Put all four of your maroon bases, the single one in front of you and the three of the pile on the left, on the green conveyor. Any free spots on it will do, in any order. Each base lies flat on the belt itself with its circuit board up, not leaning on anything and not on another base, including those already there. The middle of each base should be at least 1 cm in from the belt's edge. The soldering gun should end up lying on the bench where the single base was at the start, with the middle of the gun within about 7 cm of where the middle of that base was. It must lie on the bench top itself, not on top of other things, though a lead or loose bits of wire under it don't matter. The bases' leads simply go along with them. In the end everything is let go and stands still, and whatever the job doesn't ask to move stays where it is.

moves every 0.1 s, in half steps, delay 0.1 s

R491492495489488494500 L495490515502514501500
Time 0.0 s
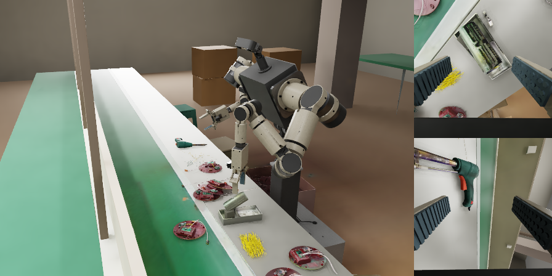C520 R490675796413537468466407485076e565614879 L529673574500600503541497591075e573635559

R483482488479474488500 L491480533504526501500
R474480478478464473500 L484478552503540503500e480466491
R469484468477460458500 L479480565505552504500e477462492
R464490451486464449500 L480486563505554504500
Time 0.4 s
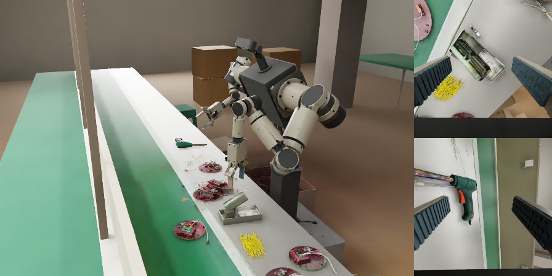C520 R485671791432544441449414494076e538592879 L526668584500600506567496574075e569632559

R461498442497470442500 L477494566505554504500
R466508416507478439500 L479498567505556504500
R464518398516488436500e372384329 L482500564507554505500
R474518382520496450500e395426329 L481504565507556505500
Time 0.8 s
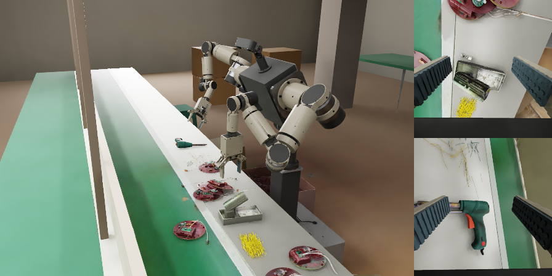C520 R477673775469570435417447483076e499563855 L521668599500599511592496539075e562629564

R487526370524500457500e412472352 L482508564505556504500
R510526370521506465500 L480510563505556504500
R520522371518510473500 L480512563507556505500
R540526381517510476500 L482516564507554505500
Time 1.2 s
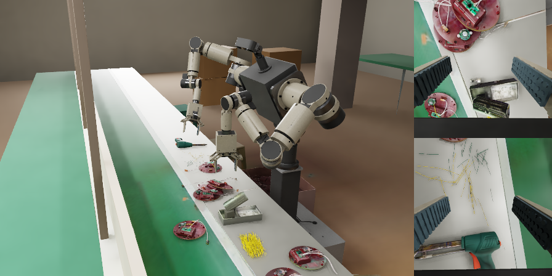C520 R477679748488585449405476481076e484556821 L517670613502599515600498496075e557629572

R550524384513512481500 L482518562505554504500e475518559
R561526392512510485500 L482520564505554504500e475520565
R573528396510510484500 L482524570508554503500
R576526412507510486500 L484528558506548502500
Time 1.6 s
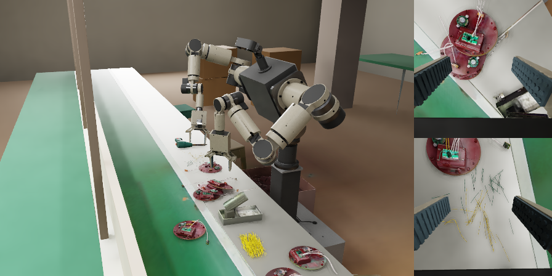C520 R490684723496591458401491490076e484556790 L513675627506598517589502455075e552632583

R575522427507510487500 L485528548503540503500e489518555
R562518445506508489500 L490528535501528503500e495528556
R548514462503504492500 L496528528504518501500
R526508481 L499514515503510499500
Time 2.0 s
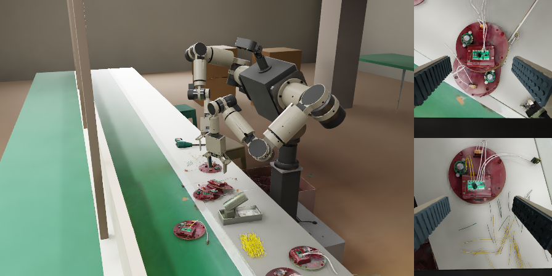C520 R502688711500592461400498496076e488559773 L510680634508598517578505437075e550634591

R505502498
Le501506509
Le502508507
hold
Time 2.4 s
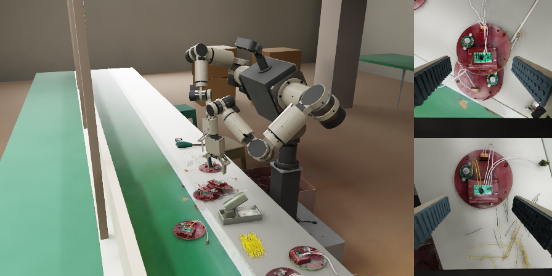C520 R504689710501592462400499496076e490560771 L510681635509598518576505435075e550635592

hold
hold
hold
hold
hold
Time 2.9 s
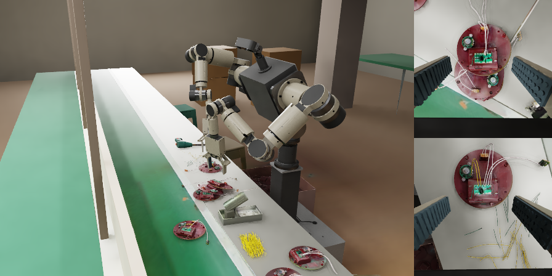C520 R504689710501592462400499496076e490560770 L510681635509598518576505435075e551636592

hold
R502510494 L497512497499498502500
R501522490500502500500 L496524494497496501500
R501520492 L499522496
R501518492 L501522498e510526525
R501522490502502501500 L502526501498496499500e512532532
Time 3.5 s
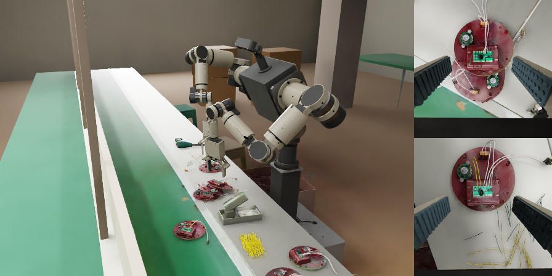C520 R504693708501592462400499497076e490563767 L510686634508598516577504436075e552638593

R501522492 L504524508
R501522492 L502524505
R501522490 L502526505500498500500
R501520490 L503524503e511520517
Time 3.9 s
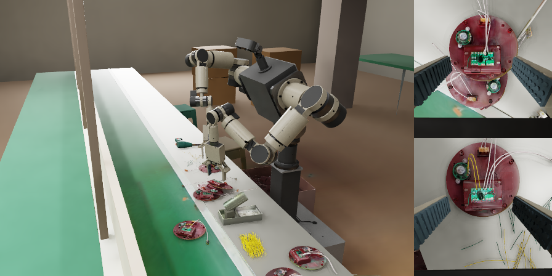C520 R504698706500593463400499498076e490567764 L510691635508598516578504438075e554643597

R501520492 L503524503e510520519
R501522492 L504524508
R502516494 L503518503
R501506498500502500466 L502506501498498499467
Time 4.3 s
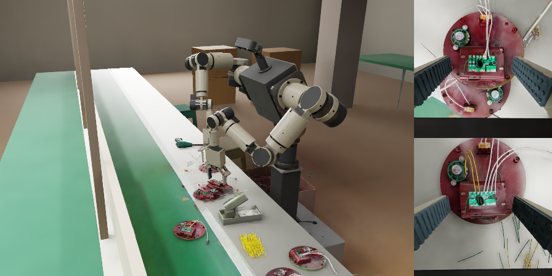C520 R504702704500593463400499498076e490570762 L511696636508598516579504438075e556646599

R500500500500502500466 L500500500498498499467
R500500500502500501473 L500500500500500500475
R500496500500500500485 L500500500500500500486
R502496501500500500485 L500500500500500500486
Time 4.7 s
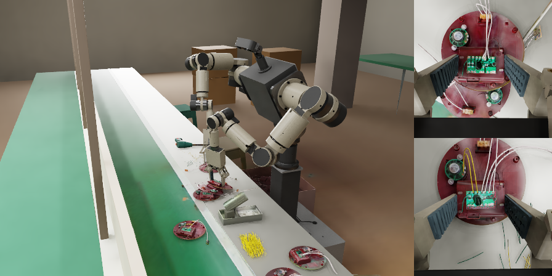C520 R504702705500593463400499498057e491570761 L511696636508598516579503439057e556646599

R500498500500500500485 L500500500500500500486
R500482500 L500482500
R500464500 L500464500
R499448497 L497450501
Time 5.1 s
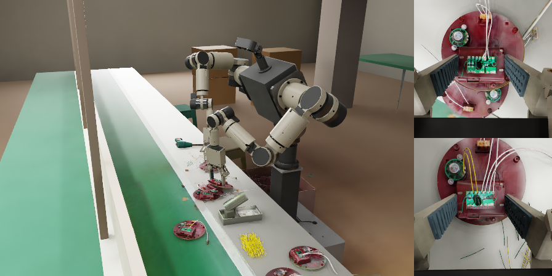C520 R504699705500593463400499499057e491568762 L511693636508598516579503439057e555645599

R499440497 L497442501
R499466497 L498466499
R499492497 L497490501
hold
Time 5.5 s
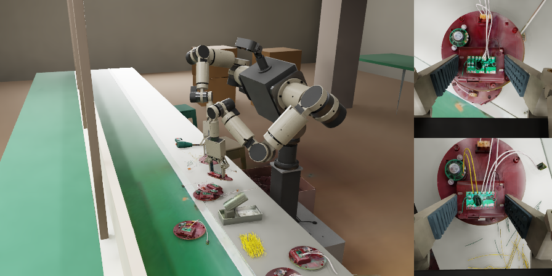C520 R504690704500593463400499498057e492561766 L511685636508598516579503439057e552641600

hold
hold
R484494503 L485482505504488501490
R469490504500504500490 L473464512506476500490
R447490505500510500490 L451458519510464501490
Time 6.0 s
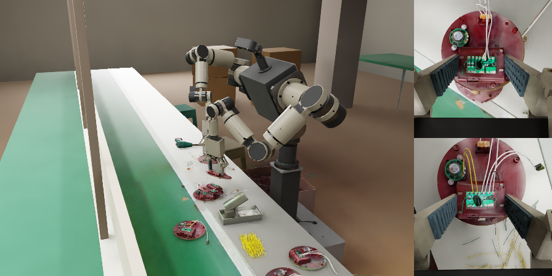C520 R501689705499593463400499500057e489562769 L508681637506598519584505447057e551639601

R434490506500512500490 L434458523512454502490
R425492507498514499490 L432464525512450502490
R420494510498514499490 L429472526512450502490
R418496509500514500490 L431480527513452500490
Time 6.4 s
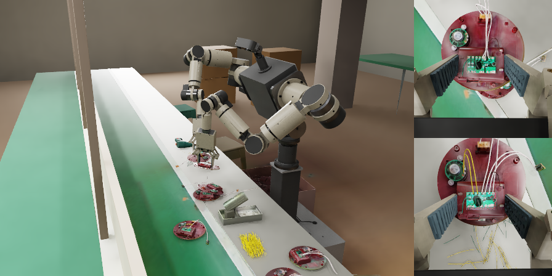C520 R485687707496593463400499509057e484564777 L493673642496596528598510483057e547633605

R419496507500516500490 L432484525513452500490
R421498508498516499490 L432490525512452502490e492482506
R421500508498516499490 L434494525512452502490e494488511
R421502508500516500490 L433500521510452501490
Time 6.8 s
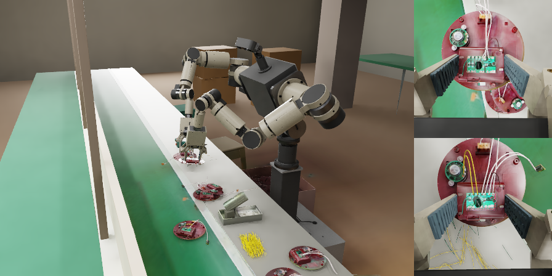C520 R469687709492593463402499520057e479568783 L479671647484593533598511517057e546630609

R418502509500516500490 L431504527512450502490
R421504508498516499490 L436514526513452500490
R418508509498516499490 L434524525513452500490
R420514510500514500490 L441538522512452502490
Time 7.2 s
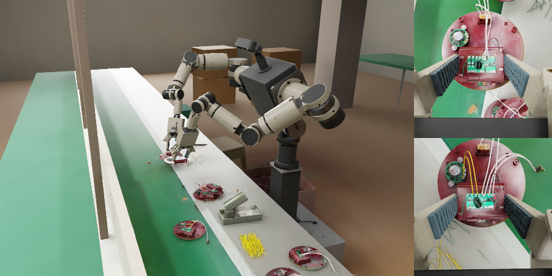C520 R449688711487592464406500533057e475575787 L461674653468589532581508558057e546629615

R423518509500514500490 L448552520512452502490e506516506
R439528506498510499490 L462568516513452500490e511528498
R449536505498508499490 L475580506511452500490
R471540505e498536489 L490580505509468499490
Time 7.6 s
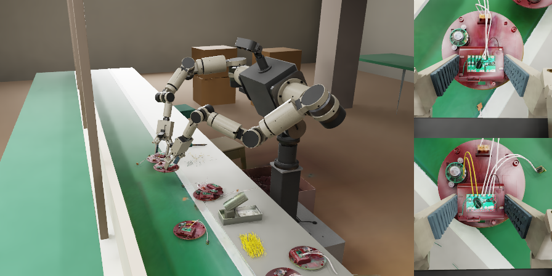C520 R434694712484592465409500541057e473583787 L452688656456586526553502585057e548634618

R489540502e500530487 L499576504504482499490
R495534502 L500560500502490501490e506516483
R500526500 L503544503e499506474
R501512498500500500517 L501524496498502499518
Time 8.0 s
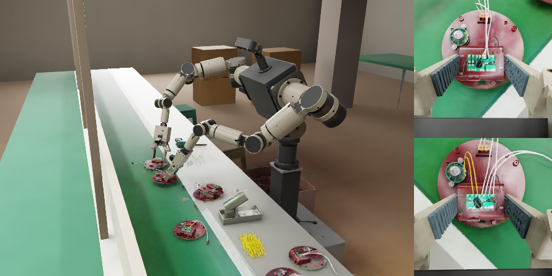C520 R433700713484592465409500541057e472589786 L452700657453585525546500589057e550639618

R501502498500500500517 L501506498498500499518
R500500500500500500514 L498500499500500500515
hold
hold
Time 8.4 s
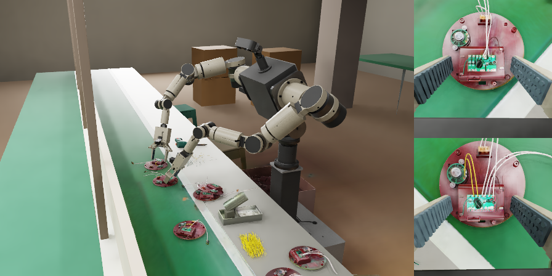C520 R433701713484592465409500541073e472589785 L452702656454585524546500589073e550638617

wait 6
R501474503 L503468499498504499500
R501446503 L507434498498506499500
R509442539506490502500 L530436487496534501500
R520448575512480502500 L555454477489560500500e494492426
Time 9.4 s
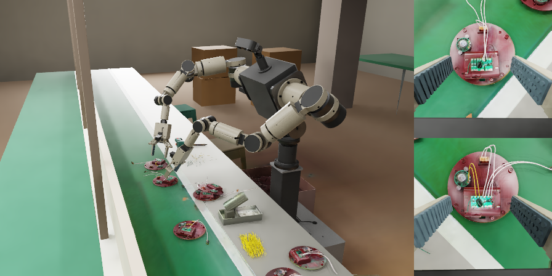C520 R434693716485593466407499538073e472582790 L456692656458586529558501581073e549636612

R525464592513476500500 L561470471487564502500e496490428
R528480601513472498500 L564482468487566500500
R528488606515472499500 L564490470487564500500
R527494603515472501500 L561494471487564500500
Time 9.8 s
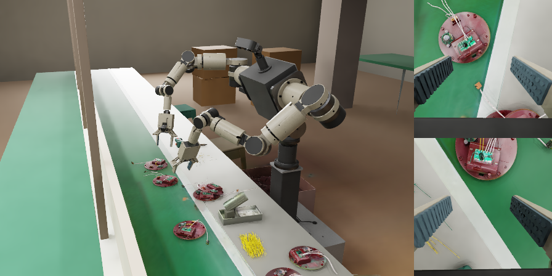C520 R441687738492596474402496517073e473572803 L470687650475589537591508542073e548634600

R528498606515472499500 L563496471488564498500
R529500604515472499500 L559498470489564500500e496488492
R528504606517472500500 L561500471489566500500e498496506
R529506604517472500500 L564502476489564500500
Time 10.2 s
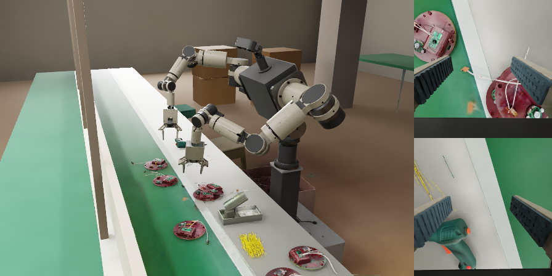C520 R446687758497599483400496497073e474568813 L482687644493593537600509497073e547631596

R531508604515472501500 L565504472487564500500
R529510604513474500500 L566508470487564500500e500504506
R526512590511478498500 L562510473490560499500
R522514576511482500500e511492523 L560514475490554499500
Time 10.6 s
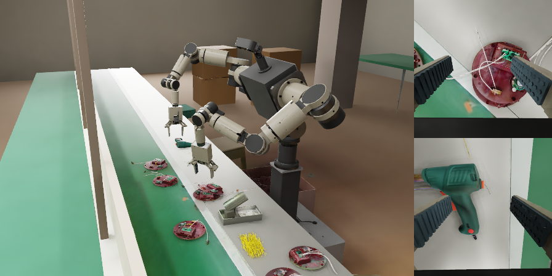C520 R454690783499600495403498474073e477565824 L499689637512596526583505444073e548632596

R516518557506488500500e506494513 L545518480492538499500
R511520540504492499500 L533522486496524501500e513530511
R506510519 L517514493498512499500e510524514
R501502504 L503504503
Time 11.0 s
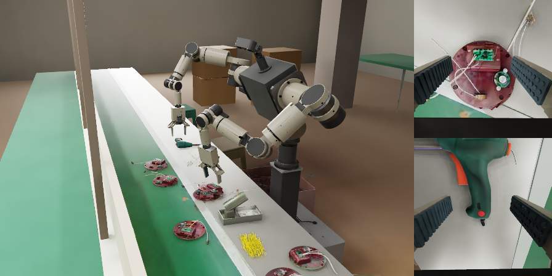C520 R456693792499600499405499467073e479564827 L507692634517597519569502427073e549635596

hold
hold
hold
R503512499500502500491 L501512503
R503524499500502500491 L501522503499500497500
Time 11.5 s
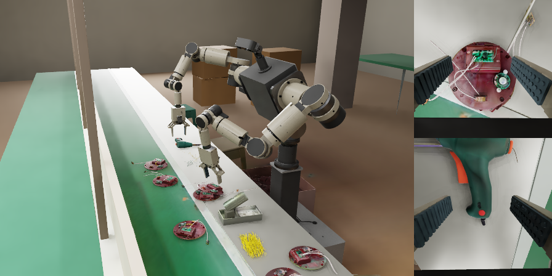C520 R456694792499600499405499468072e478564827 L506693634517597519569502427073e549635597

R502518501501500498493 L502516501
R502518501 L501516503e506514519
R501524498 L502524505e507520522
R502516501 L504516506
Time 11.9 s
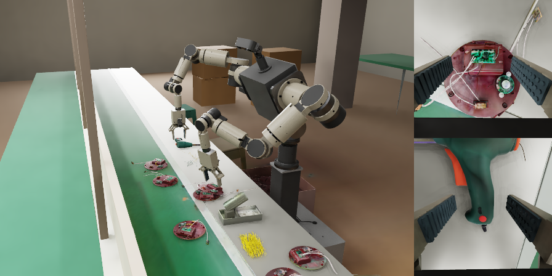C520 R456699792500600499405500468065e476568825 L507698635518597518569501427073e550637599

R502516501 L503514503
R500522500 L503520503
R500514500500500500460 L504514501498500499469
R502502501500500500460 L502504501498500499469
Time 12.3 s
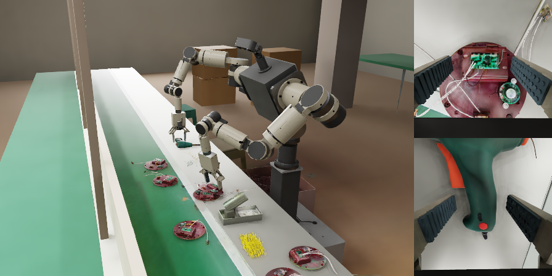C520 R457702792500600499405500468060e475570824 L507700636518597518569501427070e551639600

R500500500500500500467 L500500500500498500476
R500500500500500500485 L498496499500498500486
R500500500500500500486 L500496500500500500486
R500500500500500500486 L500498500500500500486
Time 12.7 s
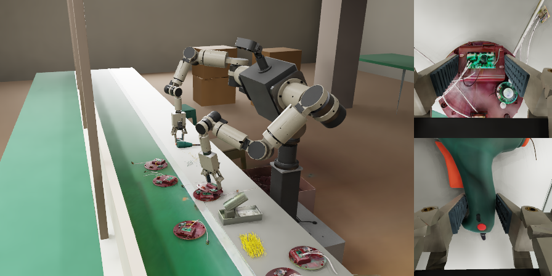C520 R457702792500600499405500468036e476570824 L507700636518597518569500428057e551639600

R500482500 L500482500
R500464500 L500464500
R498450499 L498450499
R498442499 L498442499e489482513
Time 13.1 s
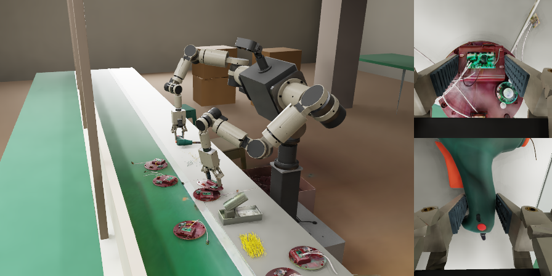C520 R457695792500600499405500468036e477566826 L508693635519597518569500428057e550637600

R498464499 L497466501e493492513
R498492499 L499494502
hold
hold
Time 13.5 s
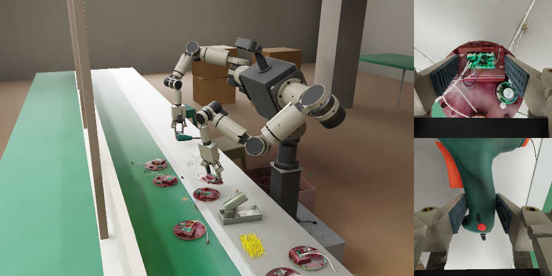C520 R457691792500600499405500468036e479562826 L507689636518597518569500428057e549635601

R507494479500502500490 L487496489502486501490
R516488461 L476494477506472500490
R528488438500504500490 L465494466508460501490
R534488421 L457494459508450501490
R536490415500504500490 L457496459508448501490
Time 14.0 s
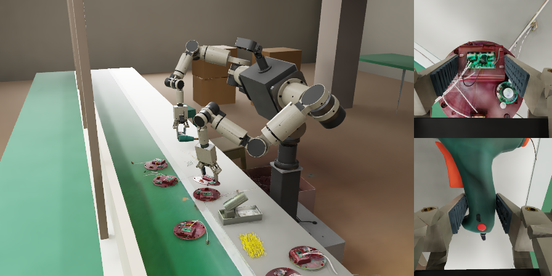C520 R462688779500600499404500471036e479560816 L500687629511595528587504452057e550636597

R540492410500506500490 L459498460510448501490
R540494410500506500490 L461498461510446501490
R539496408500506500490 L461498461510446501490
R539498408500506500490 L460500463510446501490
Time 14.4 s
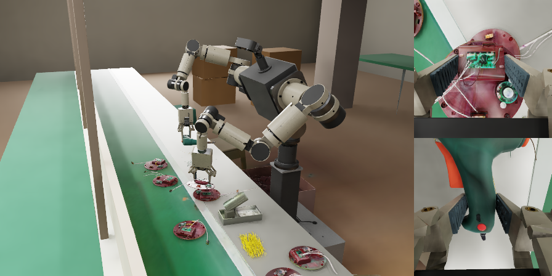C520 R470687762500600499403500476036e480558801 L492687621498593536599507486057e552637593

R540500410500504500490 L464502464508448501490
R540500410500504500490 L464502464508448501490
R540502410500506500490e531502413 L463502461510448501490
R541504408500506500490e534508415 L463504461510448501490
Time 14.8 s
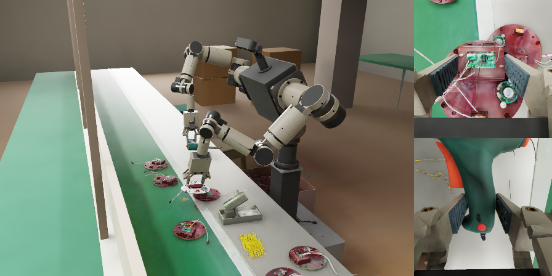C520 R478687742500600499402500480036e484559784 L483687613482591538596508528057e555641592

R540506410501506503490 L461506461510446501490
R542510411499504502490 L462508463510448501490
R541512408500504500490 L460510463510448501490
R538522416500506500490 L459516460511448500490
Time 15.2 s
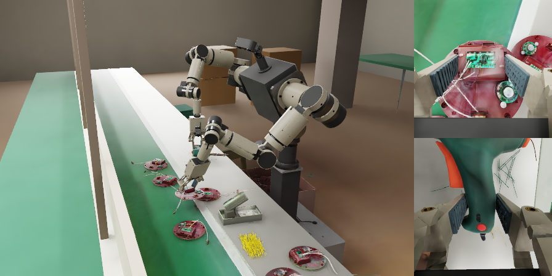C520 R488689720499600499401499486036e492563765 L473688603463587533572505569057e558645595

R534530423 L461520461511448500490
R524538449 L469534468506462500490
R517546470 L475550474504476501490e514512490
R508540488 L488548487502488501490e514512484
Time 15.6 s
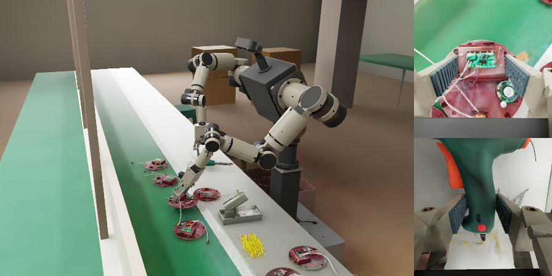C520 R493697708499600499401499487036e496571755 L465695595453585525548500587057e560648597

R503532497 L501546496
R500516500501502498517 L503524499501500498518
R500504500501502498517 L502506501501500498518
R500500500500500500514 L500500500500500500514
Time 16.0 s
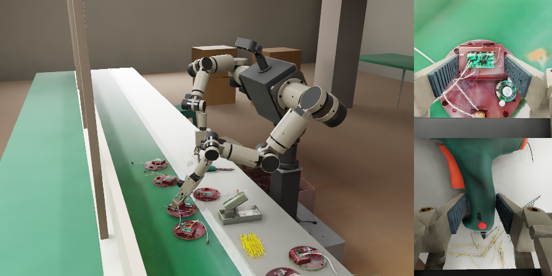C520 R494701707500600499401500488044e496576753 L465701595454585525548500588065e562649595

hold
hold
hold
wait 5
R500476500500500500523 L500468500500502500500
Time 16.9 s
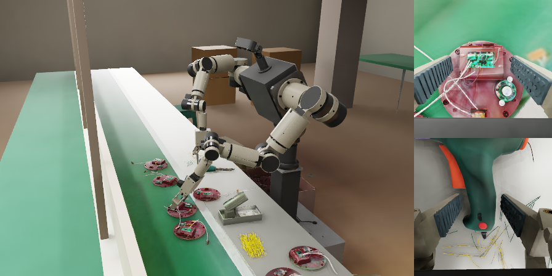C520 R494701707500600499401500488052e496574754 L465701595454585525548500588073e561648595

R500450500500500500523 L502436501500506500500
R493428514500500500516 L527436518499532502500
R487414531 L556446535499556502500
R478428556 L566472536499562502500
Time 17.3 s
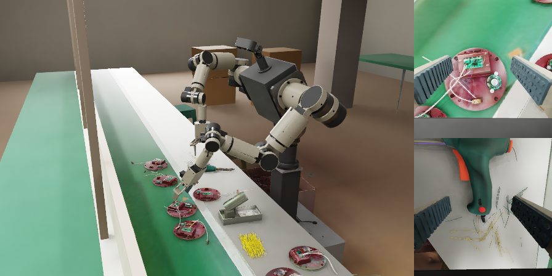C520 R493687711500600499401500487075e496565760 L472689600461585536567500574073e560646590

R470446579 L569492539499564502500e508490454
R467464588 L571506540500564500500e508490458
R465478592 L572512536500562500500
R469488582 L566516534500556500500
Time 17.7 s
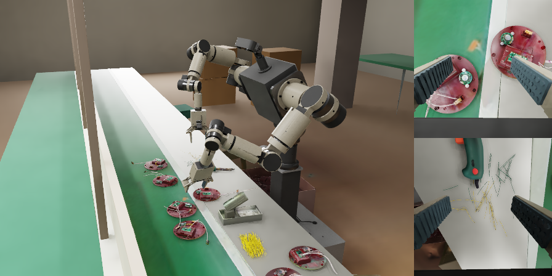C520 R486678730500600499401500487075e492554773 L488689609482585550595501532073e561644584

R473492569 L558522533500550500500
R481496555 L544526526500536500500
R485498541 L528528516500522500500
R492500523 L516516508500512500500
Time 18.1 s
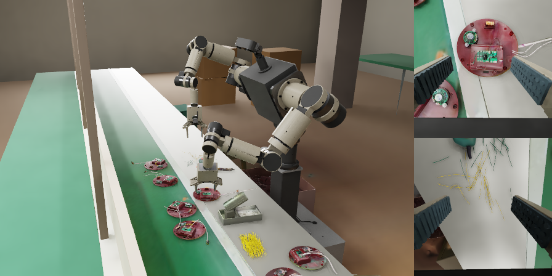C520 R482677742500600499401500487075e489550783 L498695615497585553600501504073e561643582

R499500504 L504504501
hold
hold
L498510506
L496520511499498502500
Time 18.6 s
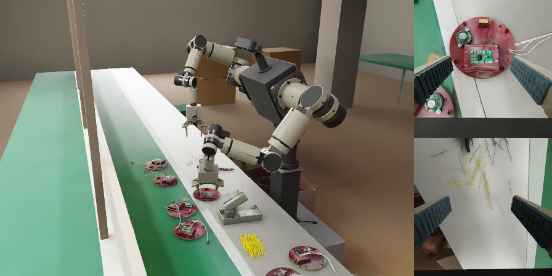C520 R481677743500600499401500488075e489550785 L498696615498585553600501503073e561644583

L499522515
L501524515
L499514508
L500510506
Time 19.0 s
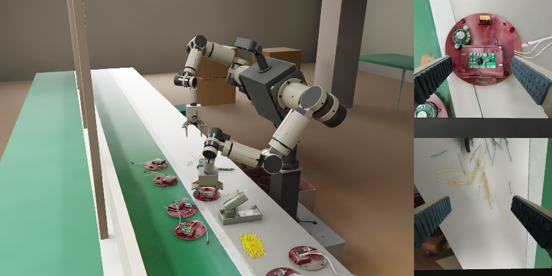C520 R481677743500600499401500488075e489550785 L498700618497585553600502503073e562646585

L499514508
L500510506498500499469
L501502503498500499469
L500500500500500500477
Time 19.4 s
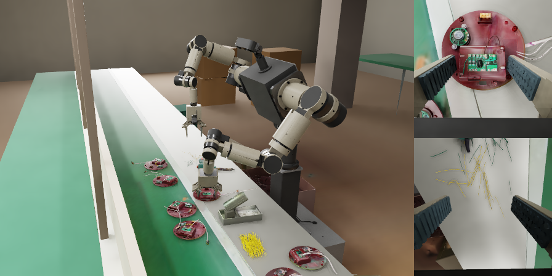C520 R481677743500600499401500488075e489550785 L497702619497585552600502503057e562647585

L500502500500500500486
L500500500500500500486
L500500500500500500486
L500482500
L500464500
L497450501
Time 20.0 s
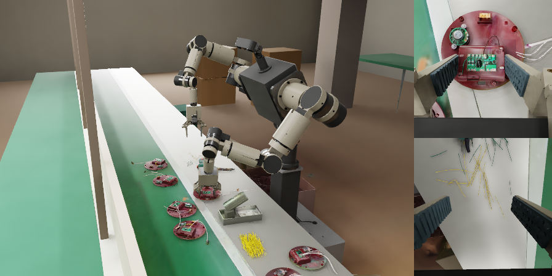C520 R481677743500600499401500488075e489550785 L498700619497585552600501503057e562646585

L498440499
L498464499
L497492501
hold
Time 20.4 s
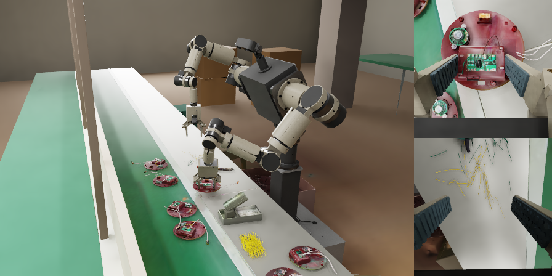C520 R481677743500600499401500488075e489550785 L498691619497585552600502503057e560644585

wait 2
L478490501500486500490
L459480502500474500490
L440480506502460501490
L428486506503450499490
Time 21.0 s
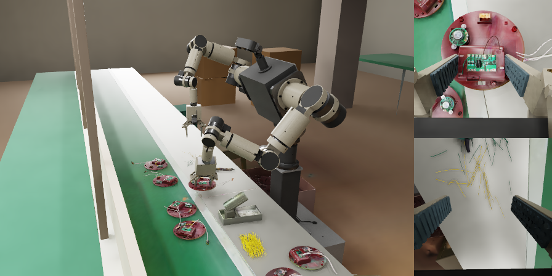C520 R481677743500600499401500488075e489550785 L491689619489585551598501519057e559644587

L425494507501448498490
L425498507500448500490
L427510508502448501490
L430520507503448499490
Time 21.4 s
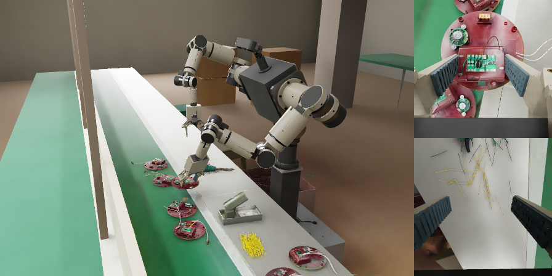C520 R481677743500600499401500488075e489550785 L472688620467585542579501561057e557645595

L447542507501464498490
L464558506500478500490
L484554503501488498490
L499544502e507508486
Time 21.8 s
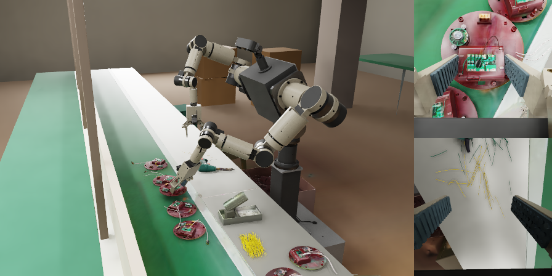C520 R481677743500600499401500488075e489550785 L463697621460585535565500576057e557647601

L500524500500500500518e506504483
L501508496500500500518
L500500500500500500515
hold
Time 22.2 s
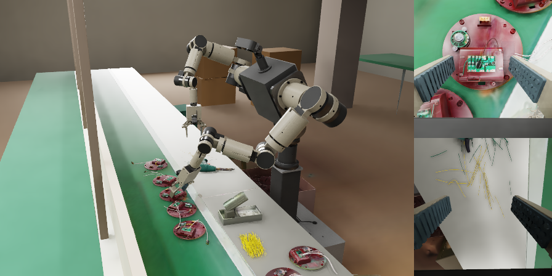C520 R481677743500600499401500488075e489550785 L463702621460585535565499576073e558647599

hold
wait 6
L500470500
L500442500
L515418499
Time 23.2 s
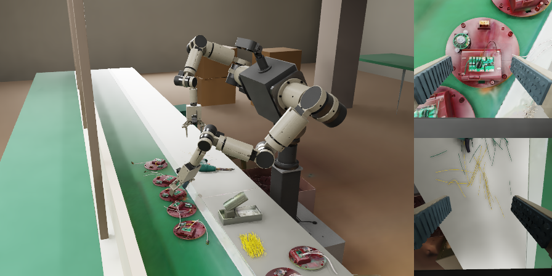C520 R481677743500600499401500488075e489550785 L464695621460585535565499576073e558647599

L530402498
L552428497
L570458495e528530487
L561480496e529530485
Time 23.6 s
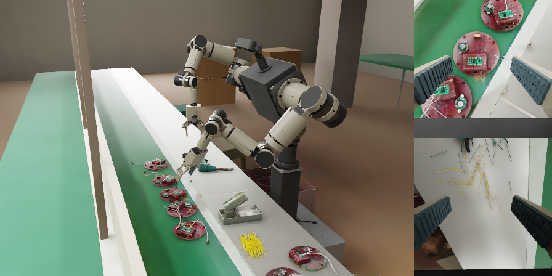C520 R481677743500600499401500488075e489550785 L473680621460585535565499576073e558647598

L548494496
L524500498
L504502499
hold
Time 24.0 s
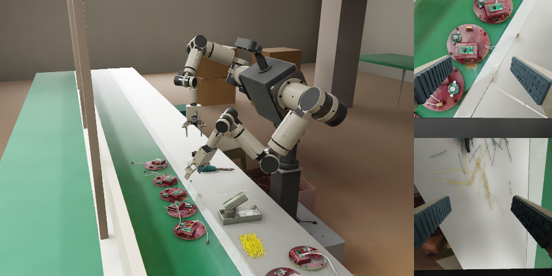C520 R481677743500600499401500488075e489550785 L481679620460585535565500576073e563651597

hold
hold
hold
hold
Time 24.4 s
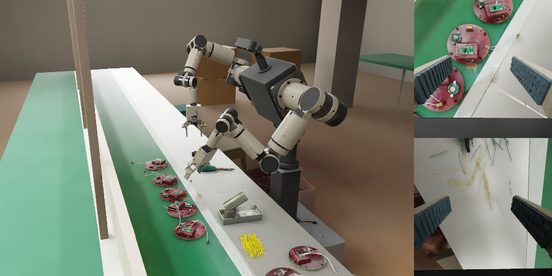C520 R481677743500600499401500488075e489550785 L481679620460585535565500576073e563651597

hold
hold
hold
hold
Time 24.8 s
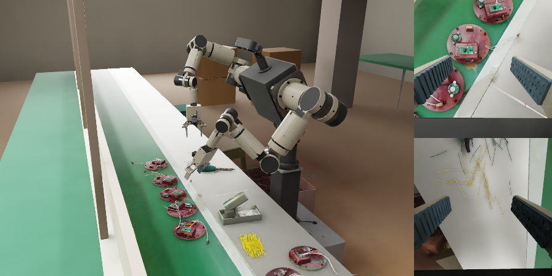C520 R481677743500600499401500488075e489550785 L481679620460585535565500576073e563651597

hold
hold
hold
hold
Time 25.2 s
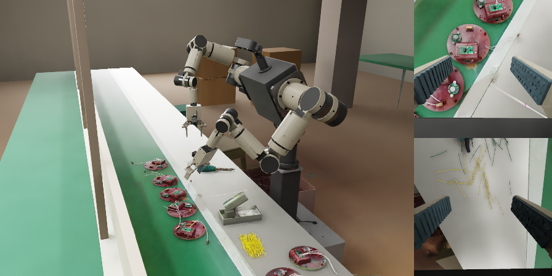C520 R481677743500600499401500488075e489550785 L481679620460585535565500576073e563651597

done
